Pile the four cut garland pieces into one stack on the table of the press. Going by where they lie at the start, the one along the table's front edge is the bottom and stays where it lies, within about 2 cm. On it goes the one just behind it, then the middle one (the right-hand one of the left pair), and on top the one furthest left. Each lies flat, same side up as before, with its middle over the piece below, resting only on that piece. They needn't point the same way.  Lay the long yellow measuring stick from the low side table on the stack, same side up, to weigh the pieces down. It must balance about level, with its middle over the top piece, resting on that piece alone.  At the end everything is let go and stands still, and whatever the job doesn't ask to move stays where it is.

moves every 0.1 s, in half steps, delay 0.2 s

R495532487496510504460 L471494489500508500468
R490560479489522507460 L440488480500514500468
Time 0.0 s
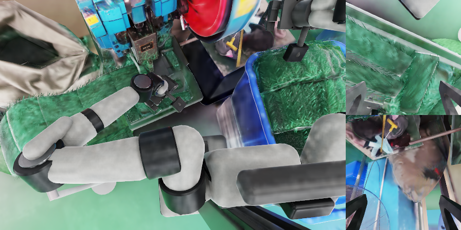C575 R575611352495582557400499492089e647597278 L492686315501600499436499423090e441595249

R484606462483534508474e496398433 L393482467502522502482
R482628454479542510495e483372428 L365474463504526504500
R479628446485552513500e471396449 L373476466501522506500
R469638443487562515500e467452487 L396480472502518504500
R442658430480564516500e462510539 L433486483502514500500
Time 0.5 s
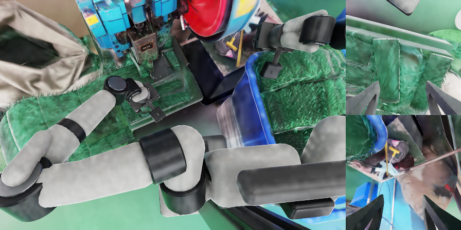C575 R571632345500589545401494512047e646591275 L474683306502600499422500437057e443585240

R419660428478564516500e451556586 L449488487502508502500
R392636431477556514500e430584622 L472492495
R378598448479542514500 L486496499
R371566479487542515500 L492496503
R367576467479542512500 L492496503
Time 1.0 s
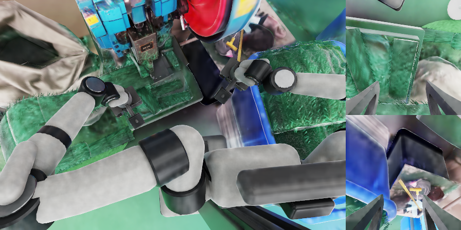C575 R555665329508597525421491560048e634598287 L462680303501600500417501445057e445579236

R357568480477540514500e351568586 L494496503
R351552502481540514500e347554563 L496498502
R369532529485538513500 L496498500
R382520541485534513500
R433530526489520507500
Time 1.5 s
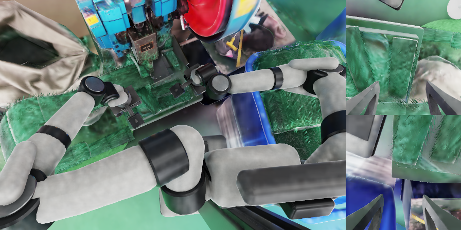C575 R523682328504600506451497587048e603616309 L461680303501600500417501445057e445579236

R470542503494504501500e468512501
R492534497e486498501
R499520508
R499506510
R497502506
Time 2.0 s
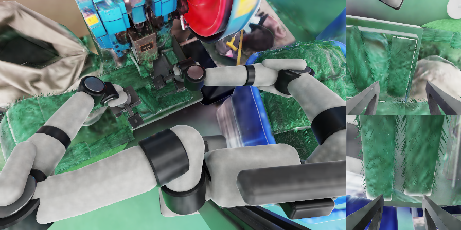C575 R511690332501600498462502593048e589623311 L461680303501600500417501445057e445579235

R499502506
R499500506
hold
hold
hold
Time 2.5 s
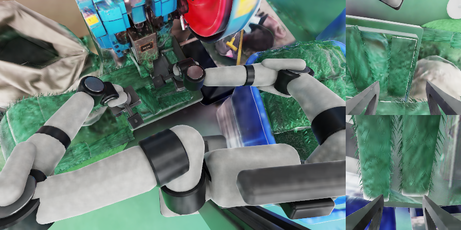C575 R511690332501600499462501593048e589623311 L461680303501600500417501445057e445579235

hold
hold
hold
hold
hold
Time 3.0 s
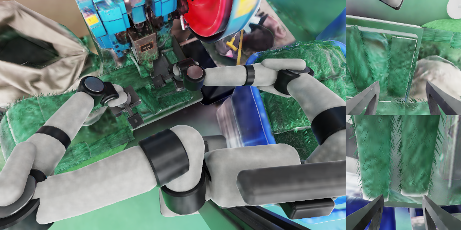C575 R511690332501600499462501593048e589623311 L461680303501600500417501445057e445579235

hold
hold
hold
hold
hold
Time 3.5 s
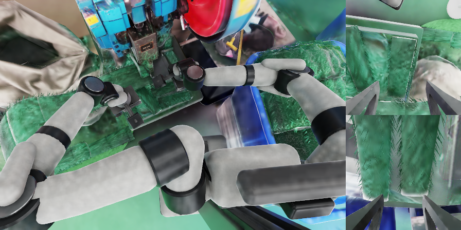C575 R511690332501600499462501593048e589623311 L461680303501600500417501445057e445579235

hold
hold
hold
hold
hold
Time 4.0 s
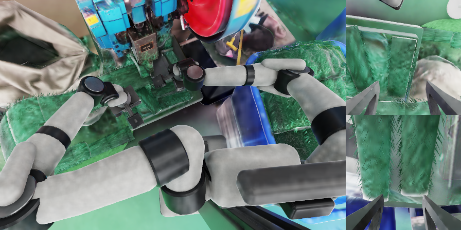C575 R511690332501600499462501593048e589623311 L461680303501600500417501445057e445579235

hold
R498510516500500500511
R497518532500502500511
R497532526500504500506
R497542510
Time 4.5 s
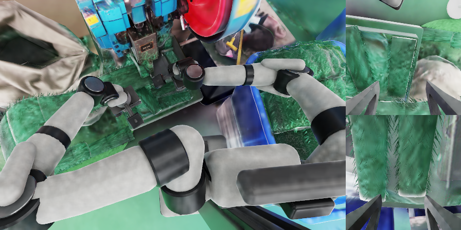C575 R511691335501600499462501593055e588624311 L461680303501600500417501445057e445579235

R496536500
R500524500
R500514500
R500510498
R500506500
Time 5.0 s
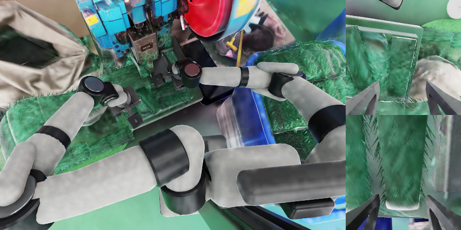C575 R510698337500600499464501593057e587628310 L461680303501600500417501445057e445579235

hold
hold
hold
R502504500
R502506498
R502504498
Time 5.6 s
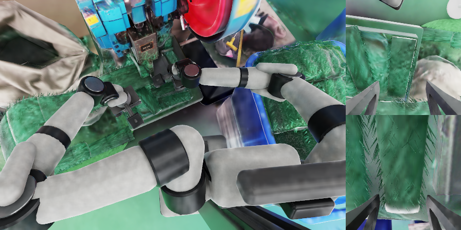C575 R510699337500600499464501593057e587629310 L461680303501600500417501445057e445579235

hold
hold
hold
R502500502500500500468
R500500502500500500468
R500500502500500500481
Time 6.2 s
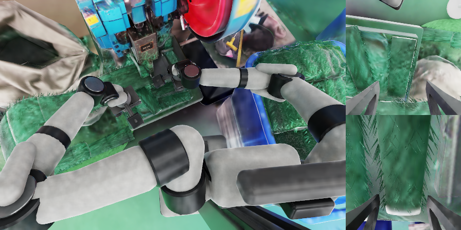C575 R510700337500600499463501593051e587629310 L461680303501600500417501445057e445579235

R500500502500500500488
R500500500500500500488
R500500500500500500488
R500490500
R502478500
R509464487500502500490
R519456472500504500490
R537472447498510500490
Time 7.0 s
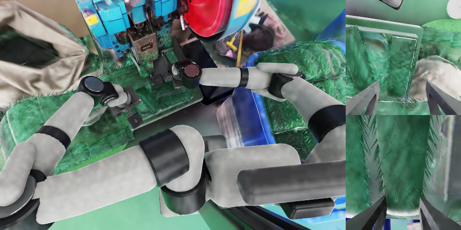C575 R510697337500600500463500593038e588628310 L461680303501600500417501445057e445579235

R556496425496514498490
R546516438496510498490
R525522466498506500490
R511520487
R505516492
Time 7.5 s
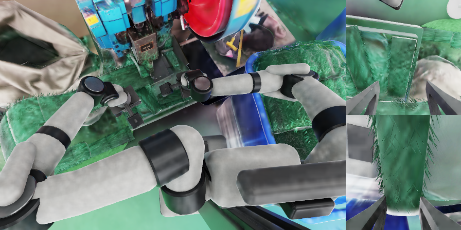C575 R518694325500600500470500595038e595627309 L461680303501600500417501445057e445579235

R500512496
R500510498
R500506498
hold
Re498492504
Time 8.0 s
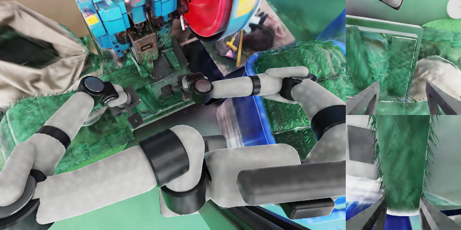C575 R519697324500600499472501596038e596629308 L461680303501600500417501445057e445579235

Re498492504
hold
hold
R500500496
hold
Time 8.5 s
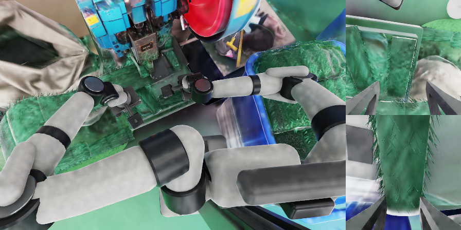C575 R519697324500600500472500596038e595629308 L461680303501600500417501445057e445579235

hold
hold
hold
hold
hold
R500500502500500500514
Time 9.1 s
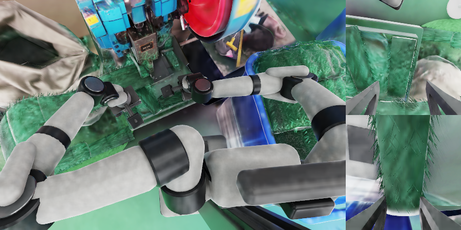C575 R519697324500600499471501596038e595628308 L461680303501600500417501445057e445579235

R500500502500500500513
R500500500500502500510
hold
hold
hold
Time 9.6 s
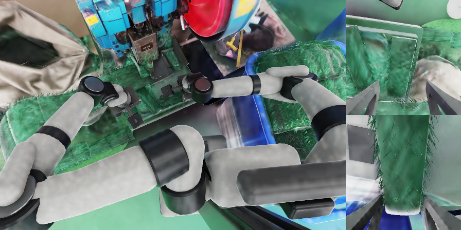C575 R519697324500600499471501596049e596628309 L461680303501600500417501445057e445579235

R500486500
R500474500
R517458508500492496500
R535450511499484494500
R583462538498466484500
R617480554495452473500
R638488570497448470500 L524514522500496500500
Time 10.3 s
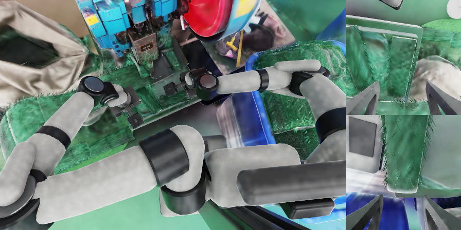C575 R524689325503600500462502592049e600619309 L461680303501600500417501445057e444580236

R636490571497448470500 L548526543500492500500
R624498584497448470500e534432477 L580542566500490498500
R613504597497448470500e511448487 L594554569498490496500
R596512608499448472500 L580548548499494494500
R580520612499446474500 L554540525498496496500
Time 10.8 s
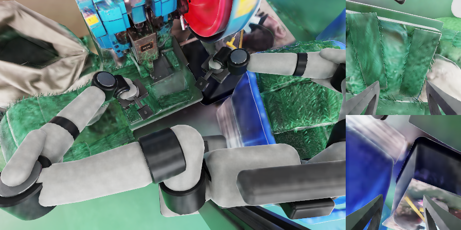C575 R554688344527596503424520563049e613602305 L469685313498600501421499439057e442586242

R562526608496448476500 L519522508
R542528601496450478500 L510512501
R525526571498464484500 L504504498
R514520546497476490500 L504504498
R500510520498486496500 L504504498
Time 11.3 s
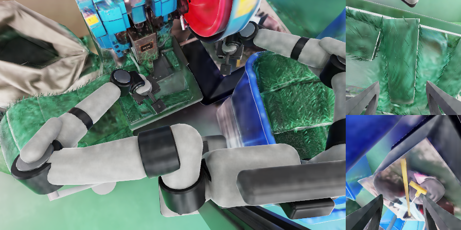C575 R573693371544588517412540524049e607603308 L477691318500600501422501437057e440596249

R493502507 L504504498
R496500502 L504504498
hold
hold
hold
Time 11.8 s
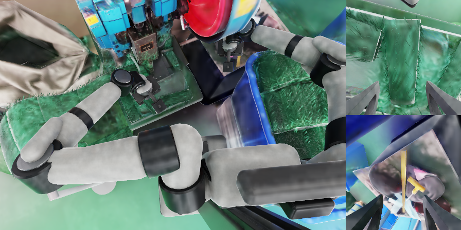C575 R574695375546587519411543516049e603605309 L478691318500600500422500437057e440596249

hold
hold
L502518496
L505534494
L507536493
L507530495
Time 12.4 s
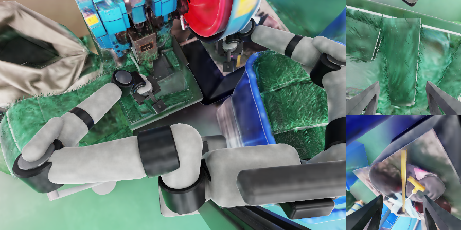C575 R575695375546587520411543516049e603605309 L478693318499600501422500437057e440597250

L502520500
L502514500
L502508500
hold
hold
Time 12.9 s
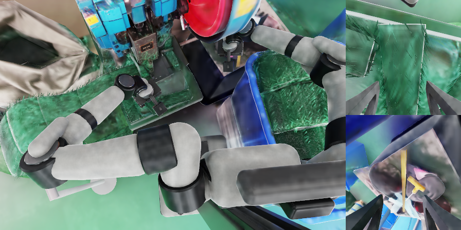C575 R575695375546587520411543516049e603605309 L478698317499600500422500437057e440601251

hold
L500502498500500498467
L500500498500502498467
L500500498500502500481
L500500498500500500488
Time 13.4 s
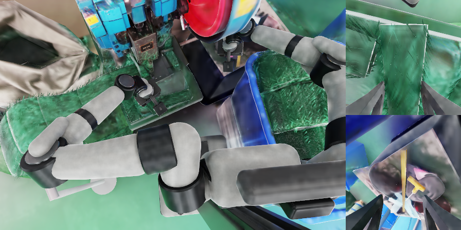C575 R575695375546587520411543516049e603605309 L478699318500600501422500437041e440601251

L500500498500500500488
L500500498500500500488
L502488498
L502476498
L508454497500494500490
L512436501500488500490
L534452499500458502490
L553478497500428502490
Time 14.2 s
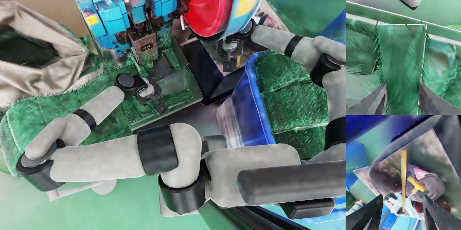C575 R575695375546587520411543516049e603605309 L480694317501600500424501436038e440599250

L571492493498422500490
L574496499500424498490
L580496506500424496490e518546566
L582500504498424496490e528556585
L572490525504430500490
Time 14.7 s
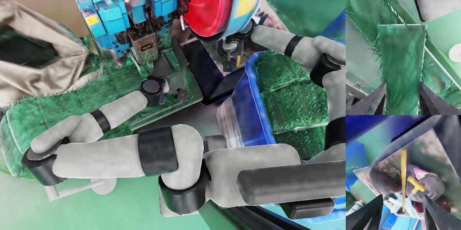C575 R575695375546587520411543516049e603605309 L492690316498600500479500402038e441603254

L567488533506436499490
L545502516502466496490
L522514500498494496490
L500514502
L498516504
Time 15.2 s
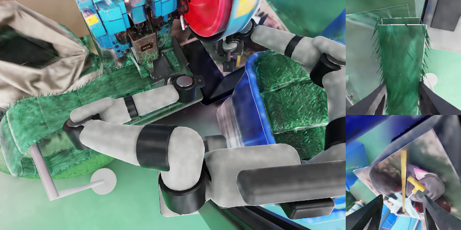C575 R575695375546587520411543516049e603605309 L507690319500600501528501404038e448618271

L500514502e503496506
L500510502e503492506
L502504502
L501502506
L504500504
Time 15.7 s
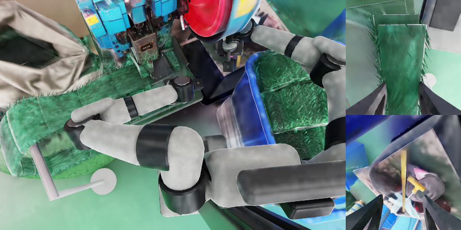C575 R575695375546587520411543516049e603605309 L506694318500600499528500404038e449619271

L501500506
L501500506
L504500504
L502498504
L502498504
L502498504
hold
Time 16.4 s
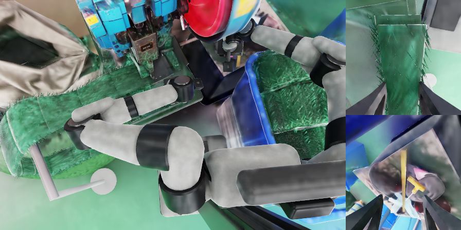C575 R575695375546587520411543516049e603605309 L506694319499600500528500404038e449619271

hold
hold
L502500500500500500521
L502500498500500500521
L500500500500498500515
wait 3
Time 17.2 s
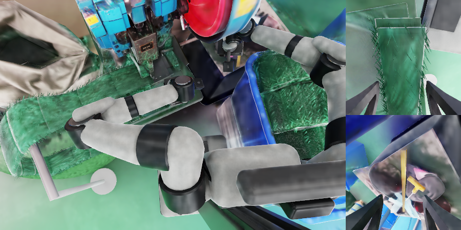C575 R574695375546587520411543516049e603605309 L506694319500600500528500404057e449619271

hold
L498484500
L498470500
L481458492500518500500
L455456484500534500500
L418474474498556502500e471366411
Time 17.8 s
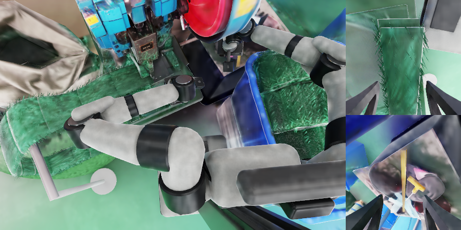C575 R574695375546587520411543516049e603605309 L506691319500600501526501403057e448615269

L398492472500570504500e482372394
L378496478501570506500
L381500482501572506500
L386512473497572506500
L390516477498574504500
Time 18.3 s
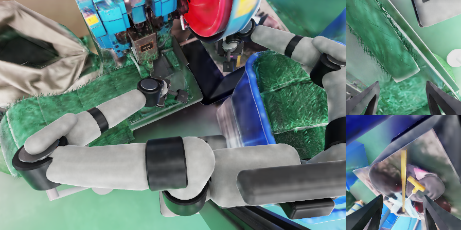C575 R574695375546587520411543516049e603605309 L489686314502600502467502406057e443591251

L395516488500572502500
L400518490500570502500
L425518489498554502500
L446514493498538500500
L480508498500522498500
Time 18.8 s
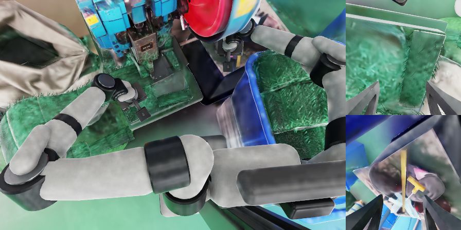C575 R574695375546587520411543516049e603605309 L463690310500600501416500446057e443587244

L494506499500506500500
hold
hold
L502520500
L504538502
L502540500
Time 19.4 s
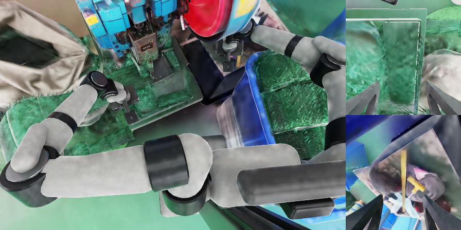C575 R574695375546587520411543516049e603605309 L458692310500600501410500457057e443588246

L500530498
L498518498
L498514498
L498508500
L498504500
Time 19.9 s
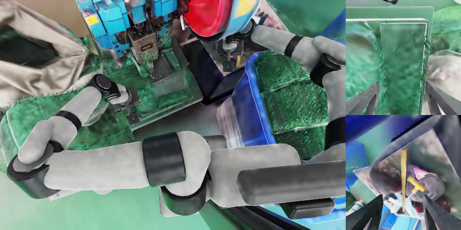C575 R574695375546587520411543516049e603605309 L458698310500600501410501457057e442591248

hold
hold
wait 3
L498502500500500500467
L498502498500500500467
L500502498500500500481
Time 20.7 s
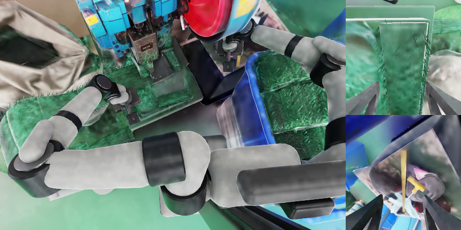C575 R574695375546587520411543516049e603605309 L458699311500600501410501457044e442592249

L500500500500500500488
L500500500500500500488
L502500498500500500488
L500488498
L500476498
L508446499
L510422499498498500490
L544440502500462502490
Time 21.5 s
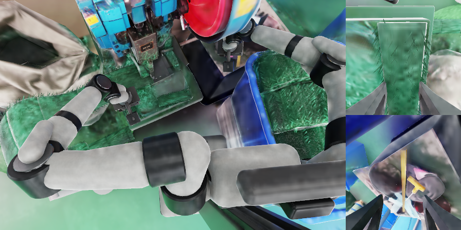C575 R574695375546587520411543516049e603605309 L459696310501600501410501457038e442591248

L580470500500428502490
L605488496498420498490
L602490502500420500490
L598494509500420500490
L611498513498422496490
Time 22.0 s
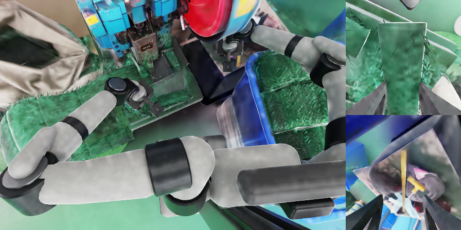C575 R574695375546587520411543516049e603605309 L475687311499600501442500419038e444587245

L610500523498422498490
L614502527498424496490
L602502528501440494490
L587504518498452496490e533584590
L552510503496476496490e525544551
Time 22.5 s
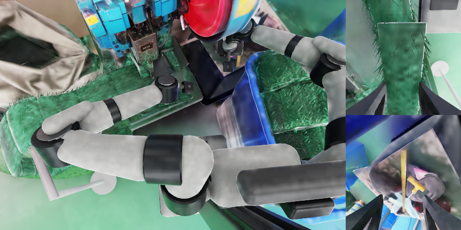C575 R574695375546587520411543516049e603605309 L497686318498600501513502401038e445600262

L524510504
L498514502
L498518502
L500516500
L500512500e505488507
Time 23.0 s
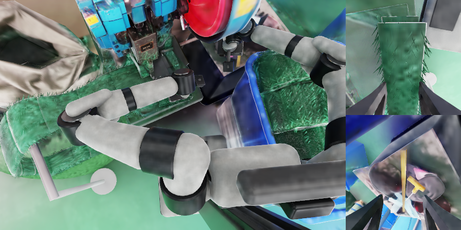C575 R574695375546587520411543516049e603605309 L506689319500600500528500404038e449609273

L504508500e507482509
L502502502
hold
L504502496
L502500496
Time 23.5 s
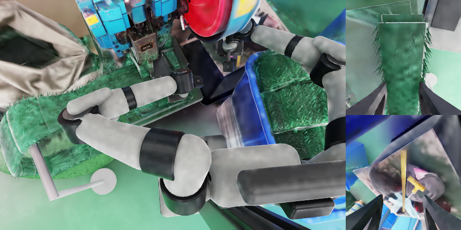C575 R574695375546587520411543516049e603605309 L505691319499600500529500404038e450609274

L502500496
hold
hold
hold
L500500498500500500521
L500500500500500500521
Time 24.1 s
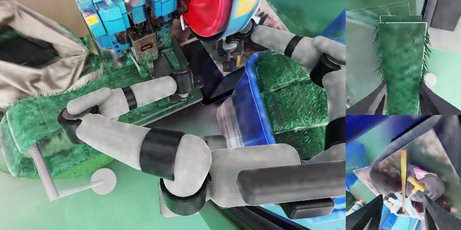C575 R574695375546587520411543516049e603605309 L506692319500600500528500404038e450609274

L500500500500500500515
hold
hold
hold
hold
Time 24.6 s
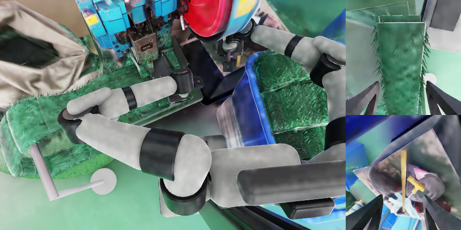C575 R574695375546587520411543516049e603605309 L506692319500600500528500404057e450608273

L500488500
L500474500
L485456492502504500500
L462446480500510502500
L416454458500524502500e482372396
L379462442502538502500e487364344
L351460439506538505500
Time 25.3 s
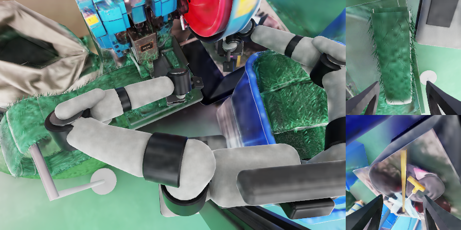C575 R574695375546587520411543516049e603605309 L503684315502600499520498402057e448598265

L355460444508538505500
L358470428502538504500
L357474424500536504500
L357476422502536504500
L361478420502538504500
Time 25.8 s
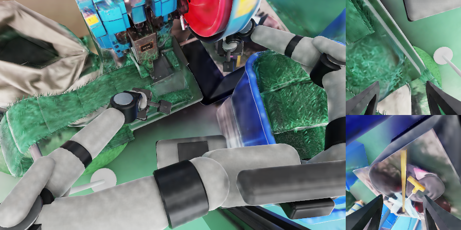C575 R574695375546587520411543516049e603605309 L472677298502600500479500402057e450577227

L363480420502538504500
L365480425502540504500
L382480436502534504500
L403484444500530502500
L446490473502516500500
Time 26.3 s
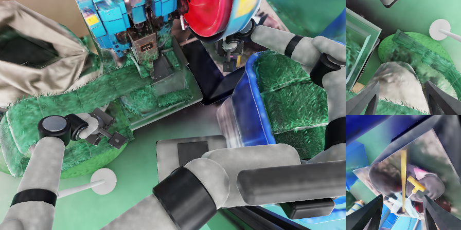C575 R574695375546587520411543516049e603605309 L440673277501600500444500417057e456574211

L478496494
L499498506
L499498506
L500498504
L500498504
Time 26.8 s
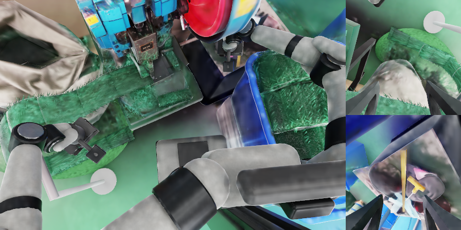C575 R574695375546587520411543516049e603605309 L430671271501600500437500422057e456573210

L501498506
L500498504
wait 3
R499500506e498502502
R498498522506500501500e492504503
R496494546512500503500e485508507
R498492566518500506500e479512508
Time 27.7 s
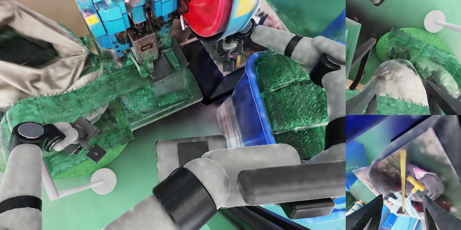C575 R574695376545587521411543517049e603605310 L430671271501600500437501423057e456573210

R500488580522502504500e473516509
R504492583522502504500e467522511
R506498581520502504500e463524512
R517506572518502504500e459524510
R524520561514502503500e457524510
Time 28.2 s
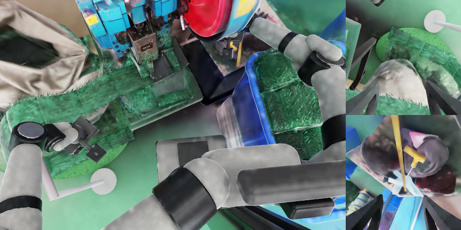C575 R575691396543583535410536526049e597609312 L430671271501600500437501423057e456573210

R530532543510502501500e455526508
R532548519504502498500e455526506
R530564497498500498500e453526504
R528578477492500499500e454524502
R522586456486498499500e456522502
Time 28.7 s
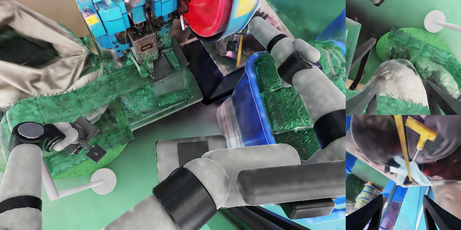C575 R585697409544579543411532532049e586614314 L430671271501600500437501423057e456573210

R512594435480496500500e460520500
R504596422478494500500e462518498
R498590415478494500500e466516497
R492580417478494502500e470512497
R487564426480494502500e478508498
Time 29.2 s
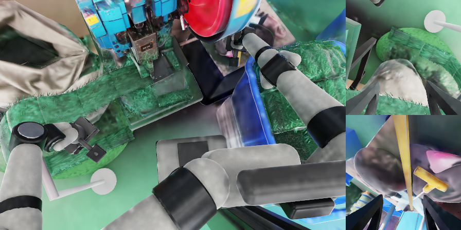C575 R592718396545583533411538526049e576619314 L430671271501600500437501423057e456573210

R488546443484494502500e484504498
R489526465492496503500e488502499
R493510485e494500499
R496502496
hold
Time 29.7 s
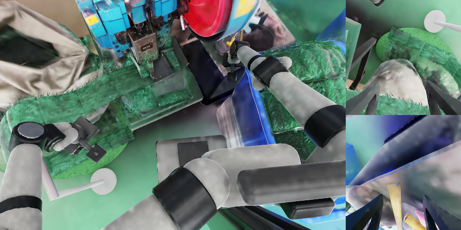C575 R590731381543587524410539517049e572621313 L430671271501600500437501423057e456573210

hold
hold
hold
R508504497500500500485
R515508491500498500485
R519510490500498498492
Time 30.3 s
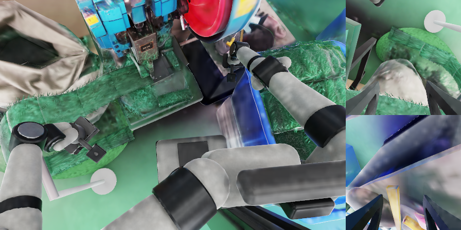C575 R590731381542587524410539517046e571621313 L430671271501600500437501423057e456573210

R515510489
R506510499
R506514499
R508514499
R514510499
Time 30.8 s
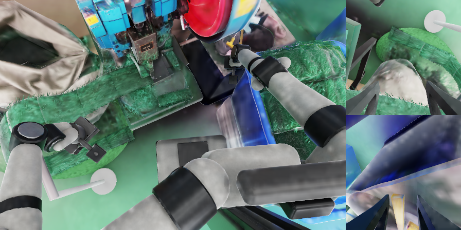C575 R592733379542588524409538517034e571622313 L430671271501600500437501423057e456573210

R514508499e511520493
R512506497e505516492
R509504495
R506502497
R504502496
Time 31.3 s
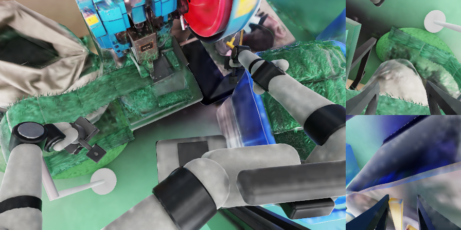C575 R593735380542587525409539516034e573625312 L430671271501600500437501423057e456573210

R505502494
R505502494
hold
hold
R506504501498500500491
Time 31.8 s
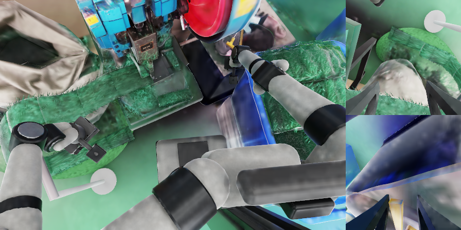C575 R593735380542587525409539516034e573625312 L430671271501600500437501423057e456573210

R512508501500500500491
R512508499
R508508501
R508510505
R514510501
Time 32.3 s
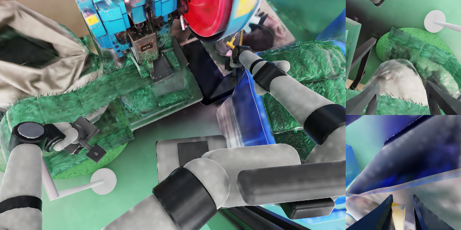C575 R594736380542588524409539516025e575626312 L430671271501600500437501423057e456573210

R514508499
R508504499
R513504495
R508502499
R508502497
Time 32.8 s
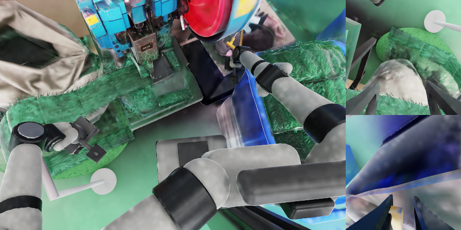C575 R594738381541588525409538516025e578628312 L430671271501600500437501423057e456573210

R510502497
R508502499
R506502499
R506502497
R506502497
R506502497
R506502497
R504502496
R506502497
R506502497
R504502498
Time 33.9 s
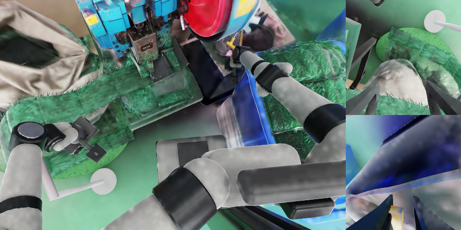C575 R594738381542587525409539516025e578628312 L430671271501600500437501423057e456573210

R504502498
R504502498
R504502498
R504502498
R504500498
hold
R504500498498502500483
R504500498498502500483
R504500498500500500492
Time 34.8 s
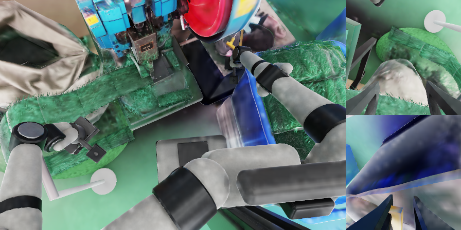C575 R594738381541588525409539516020e578628312 L430671271501600500437501423057e456573210

R502500498500500500492
R502500498500502500492
R500500500
R500500500
hold
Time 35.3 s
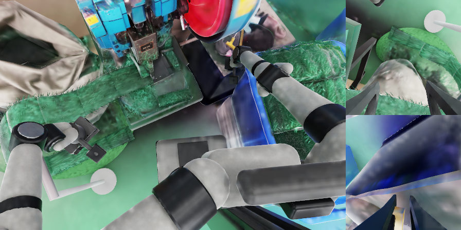C575 R594738381541588524409539516016e579628312 L430671271501600500437501423057e456573210

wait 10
R501494506e502498500
R501478526506502501490e510494501
R499452556514502501490e518488502
R496418586522502502490e528476505
R487386609528502505490e538464506
R500500500500500500490
R500500500500500500490
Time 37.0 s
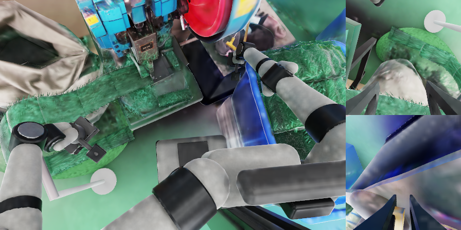C575 R598734385543587526410538522016e582628312 L430671271501600500437501423057e456573210

R477522484496498504490
R475522484496496504490
R475518486496496504490
R477518488496496504490e480504500
R479516488496496504490e484504500
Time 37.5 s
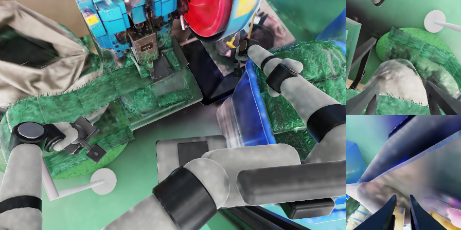C575 R600730388544585528411538526016e585627312 L430671271501600500437501423057e456573210

R477516488496494502490
R479514490496494502490
R479512492498496504490
R482506496
R482504498
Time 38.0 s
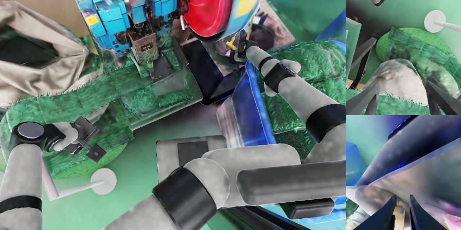C575 R600732387544586527411538525016e583627312 L430671271501600500437501423057e456573210

R484502498
R484502500
R484502500
R486500503
R488498503
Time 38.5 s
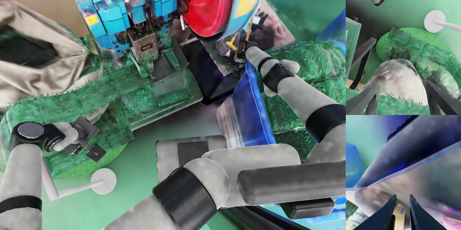C575 R599733386543586526411537525016e583627312 L430671271501600500437501423057e456573210

R488498503
R489498505
R491496507
R491496507
R493494507
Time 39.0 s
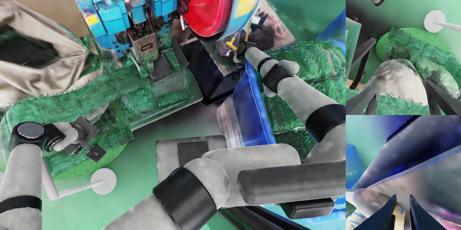C575 R598733386543586526410538523016e583628312 L430671271501600500437501423057e456573210

R493494507
R483472529506500505490e506490503
R459420572515500513490e518468506
R438374602524498518490e525450508
R443376593523496514490e521450508
R475432548512498505490e510474503
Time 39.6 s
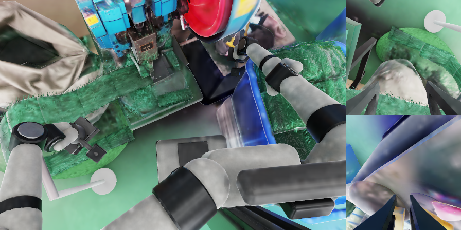C575 R594726392538588530408531525016e585626312 L430671271501600500437501423057e456573210

R499486510
R511506495
R502502496
R500496502
R497492506
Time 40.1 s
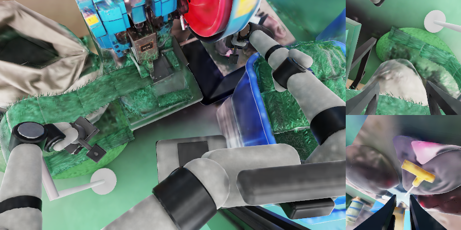C575 R588715401533587537407525525016e587621313 L430671271501600500437501423057e456573210

R498494504
hold
hold
hold
hold
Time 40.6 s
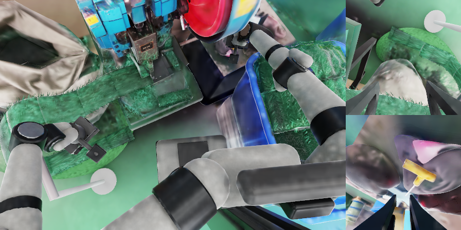C575 R588714401534587537407525526016e587620313 L430671271501600500437501423057e456573210

hold
R500486498
R503472494498500500490
R508436497496500502490
R511408495494500501490
R503382474492498499490
R487374450490498499490
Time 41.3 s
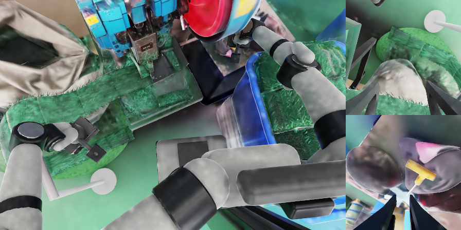C575 R588708398533588533407526524016e589613312 L430671271501600500437501423057e456573210

R469392423488500499490
R456412411488500499490
R448440392494502503490
R447458384499506508490
R456474375501510512490
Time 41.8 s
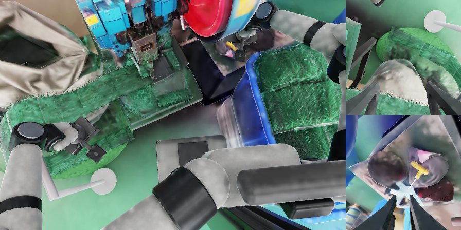C575 R579683379532592524406528520016e604590305 L430671271501600500437501423057e456573210

R459478380504512517490
R457486379505514513490
R444494376505514511490
R433498381503514508490
R429502381501516506490
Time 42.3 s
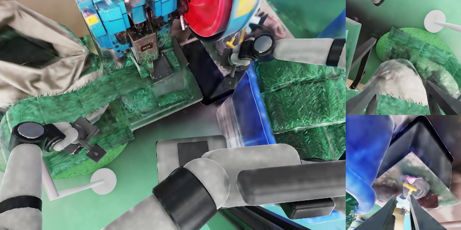C575 R565678347524594523406517529016e613577295 L430671271501600500437501423057e456573210

R423504386502518502490
R410506389500516502490
R391508397498510502490
R383510406496508500490
R367506419496506498490
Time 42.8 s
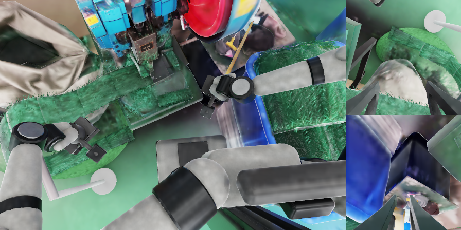C575 R546678318525595521412513545016e604578299 L430671271501600500437501423057e456573210

R364508429494508497490
R360506436496508498490
R362506434494508497490
R360506432494506497490
R360506432496508498490e356522450
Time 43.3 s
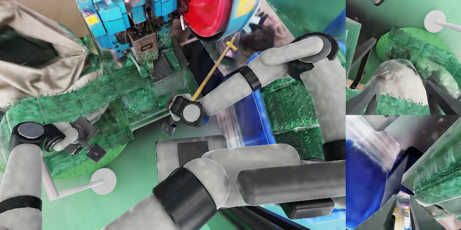C575 R511680300530594516417518554016e569590305 L430671271501600500437501423057e456573210

R378512434496506498490e373516439
R391516441498504500490
R424516456
R455514467496502500490
R480508482
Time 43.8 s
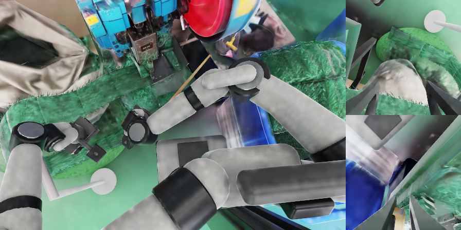C575 R484682289533594512422519559016e542596296 L430671271501600500437501423057e456573210

R493502491e489494489
R500502496e495492493
R496500504
R494500503
R494500501
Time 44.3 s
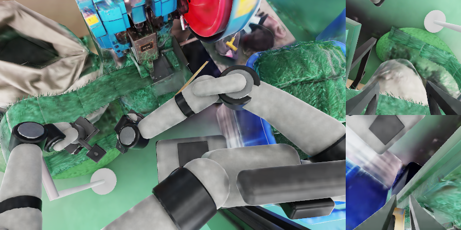C575 R481684285535593509423523560016e537597292 L430671271501600500437501423057e456573210

R496500502
hold
hold
hold
hold
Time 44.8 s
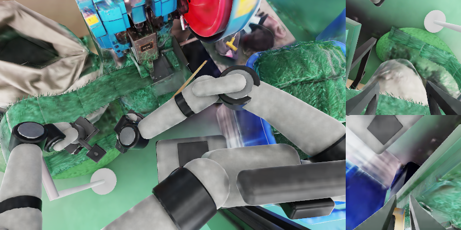C575 R480684285534594510423522559016e537597292 L430671271501600500437501423057e456573210

R498510502502500498490
R496518504
R494522499502500496490
R494522497
R499518492498502498490
R501514490498504498490
R501508494e507538507
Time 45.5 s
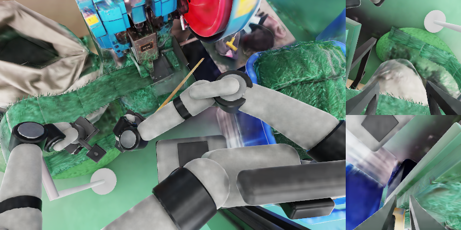C575 R479688287534593513422520559016e537603292 L430671271501600500437501423057e456573210

R503508490496504498490
R503504494
R502502496
R504502496
R504502496
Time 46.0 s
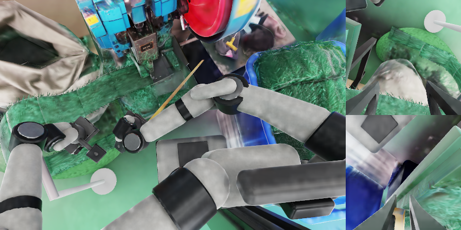C575 R478689287534593513422520560016e538611294 L430671271501600500437501423057e456573210

R502500496
hold
hold
hold
hold
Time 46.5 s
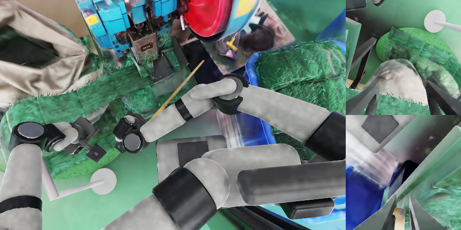C575 R478689287534593513423520560016e538611294 L430671271501600500437501423057e456573210

hold
R500500500500500500529
R500500500500500500529
R500500500500500500521
hold
hold
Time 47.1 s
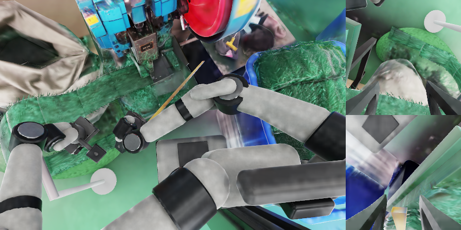C575 R478689286535593513423520560041e538610293 L430671271501600500437501423057e456573210

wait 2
R500490498
R498480498
R498458498
R500440496
R512426499
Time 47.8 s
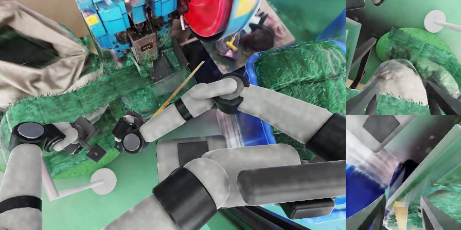C575 R478685286535593512423521560042e538606293 L430671271501600500437501423057e456573210

R526420503
R519452508
R509486513
R507504509
R504502504
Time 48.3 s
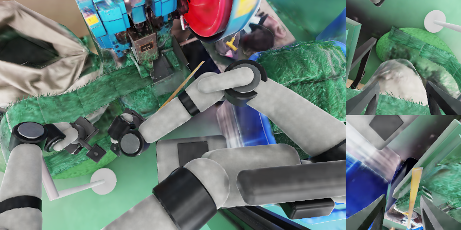C575 R480671284534593513422520560042e539594294 L430671271501600500437501423057e456573210

R504502504
R504500502
R502500504
hold
hold
hold
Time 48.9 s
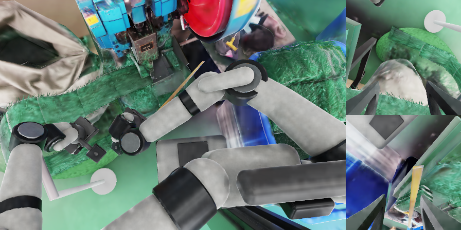C575 R480671284534593513423520560042e540594294 L430671271501600500437501423057e456573210

hold
hold
hold
hold
hold
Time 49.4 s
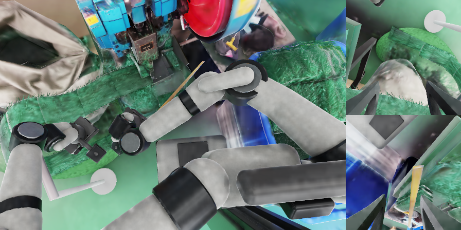C575 R481671284534593513423520560042e540594294 L430671271501600500437501423057e456573210

hold
hold
hold
hold
hold
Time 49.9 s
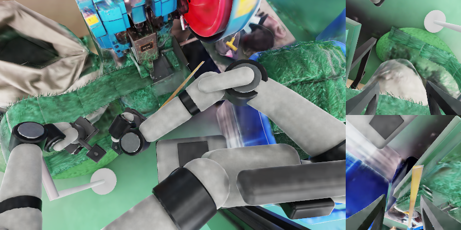C575 R481671284534593513423520560042e540594294 L430671271501600500437501423057e456573210

done
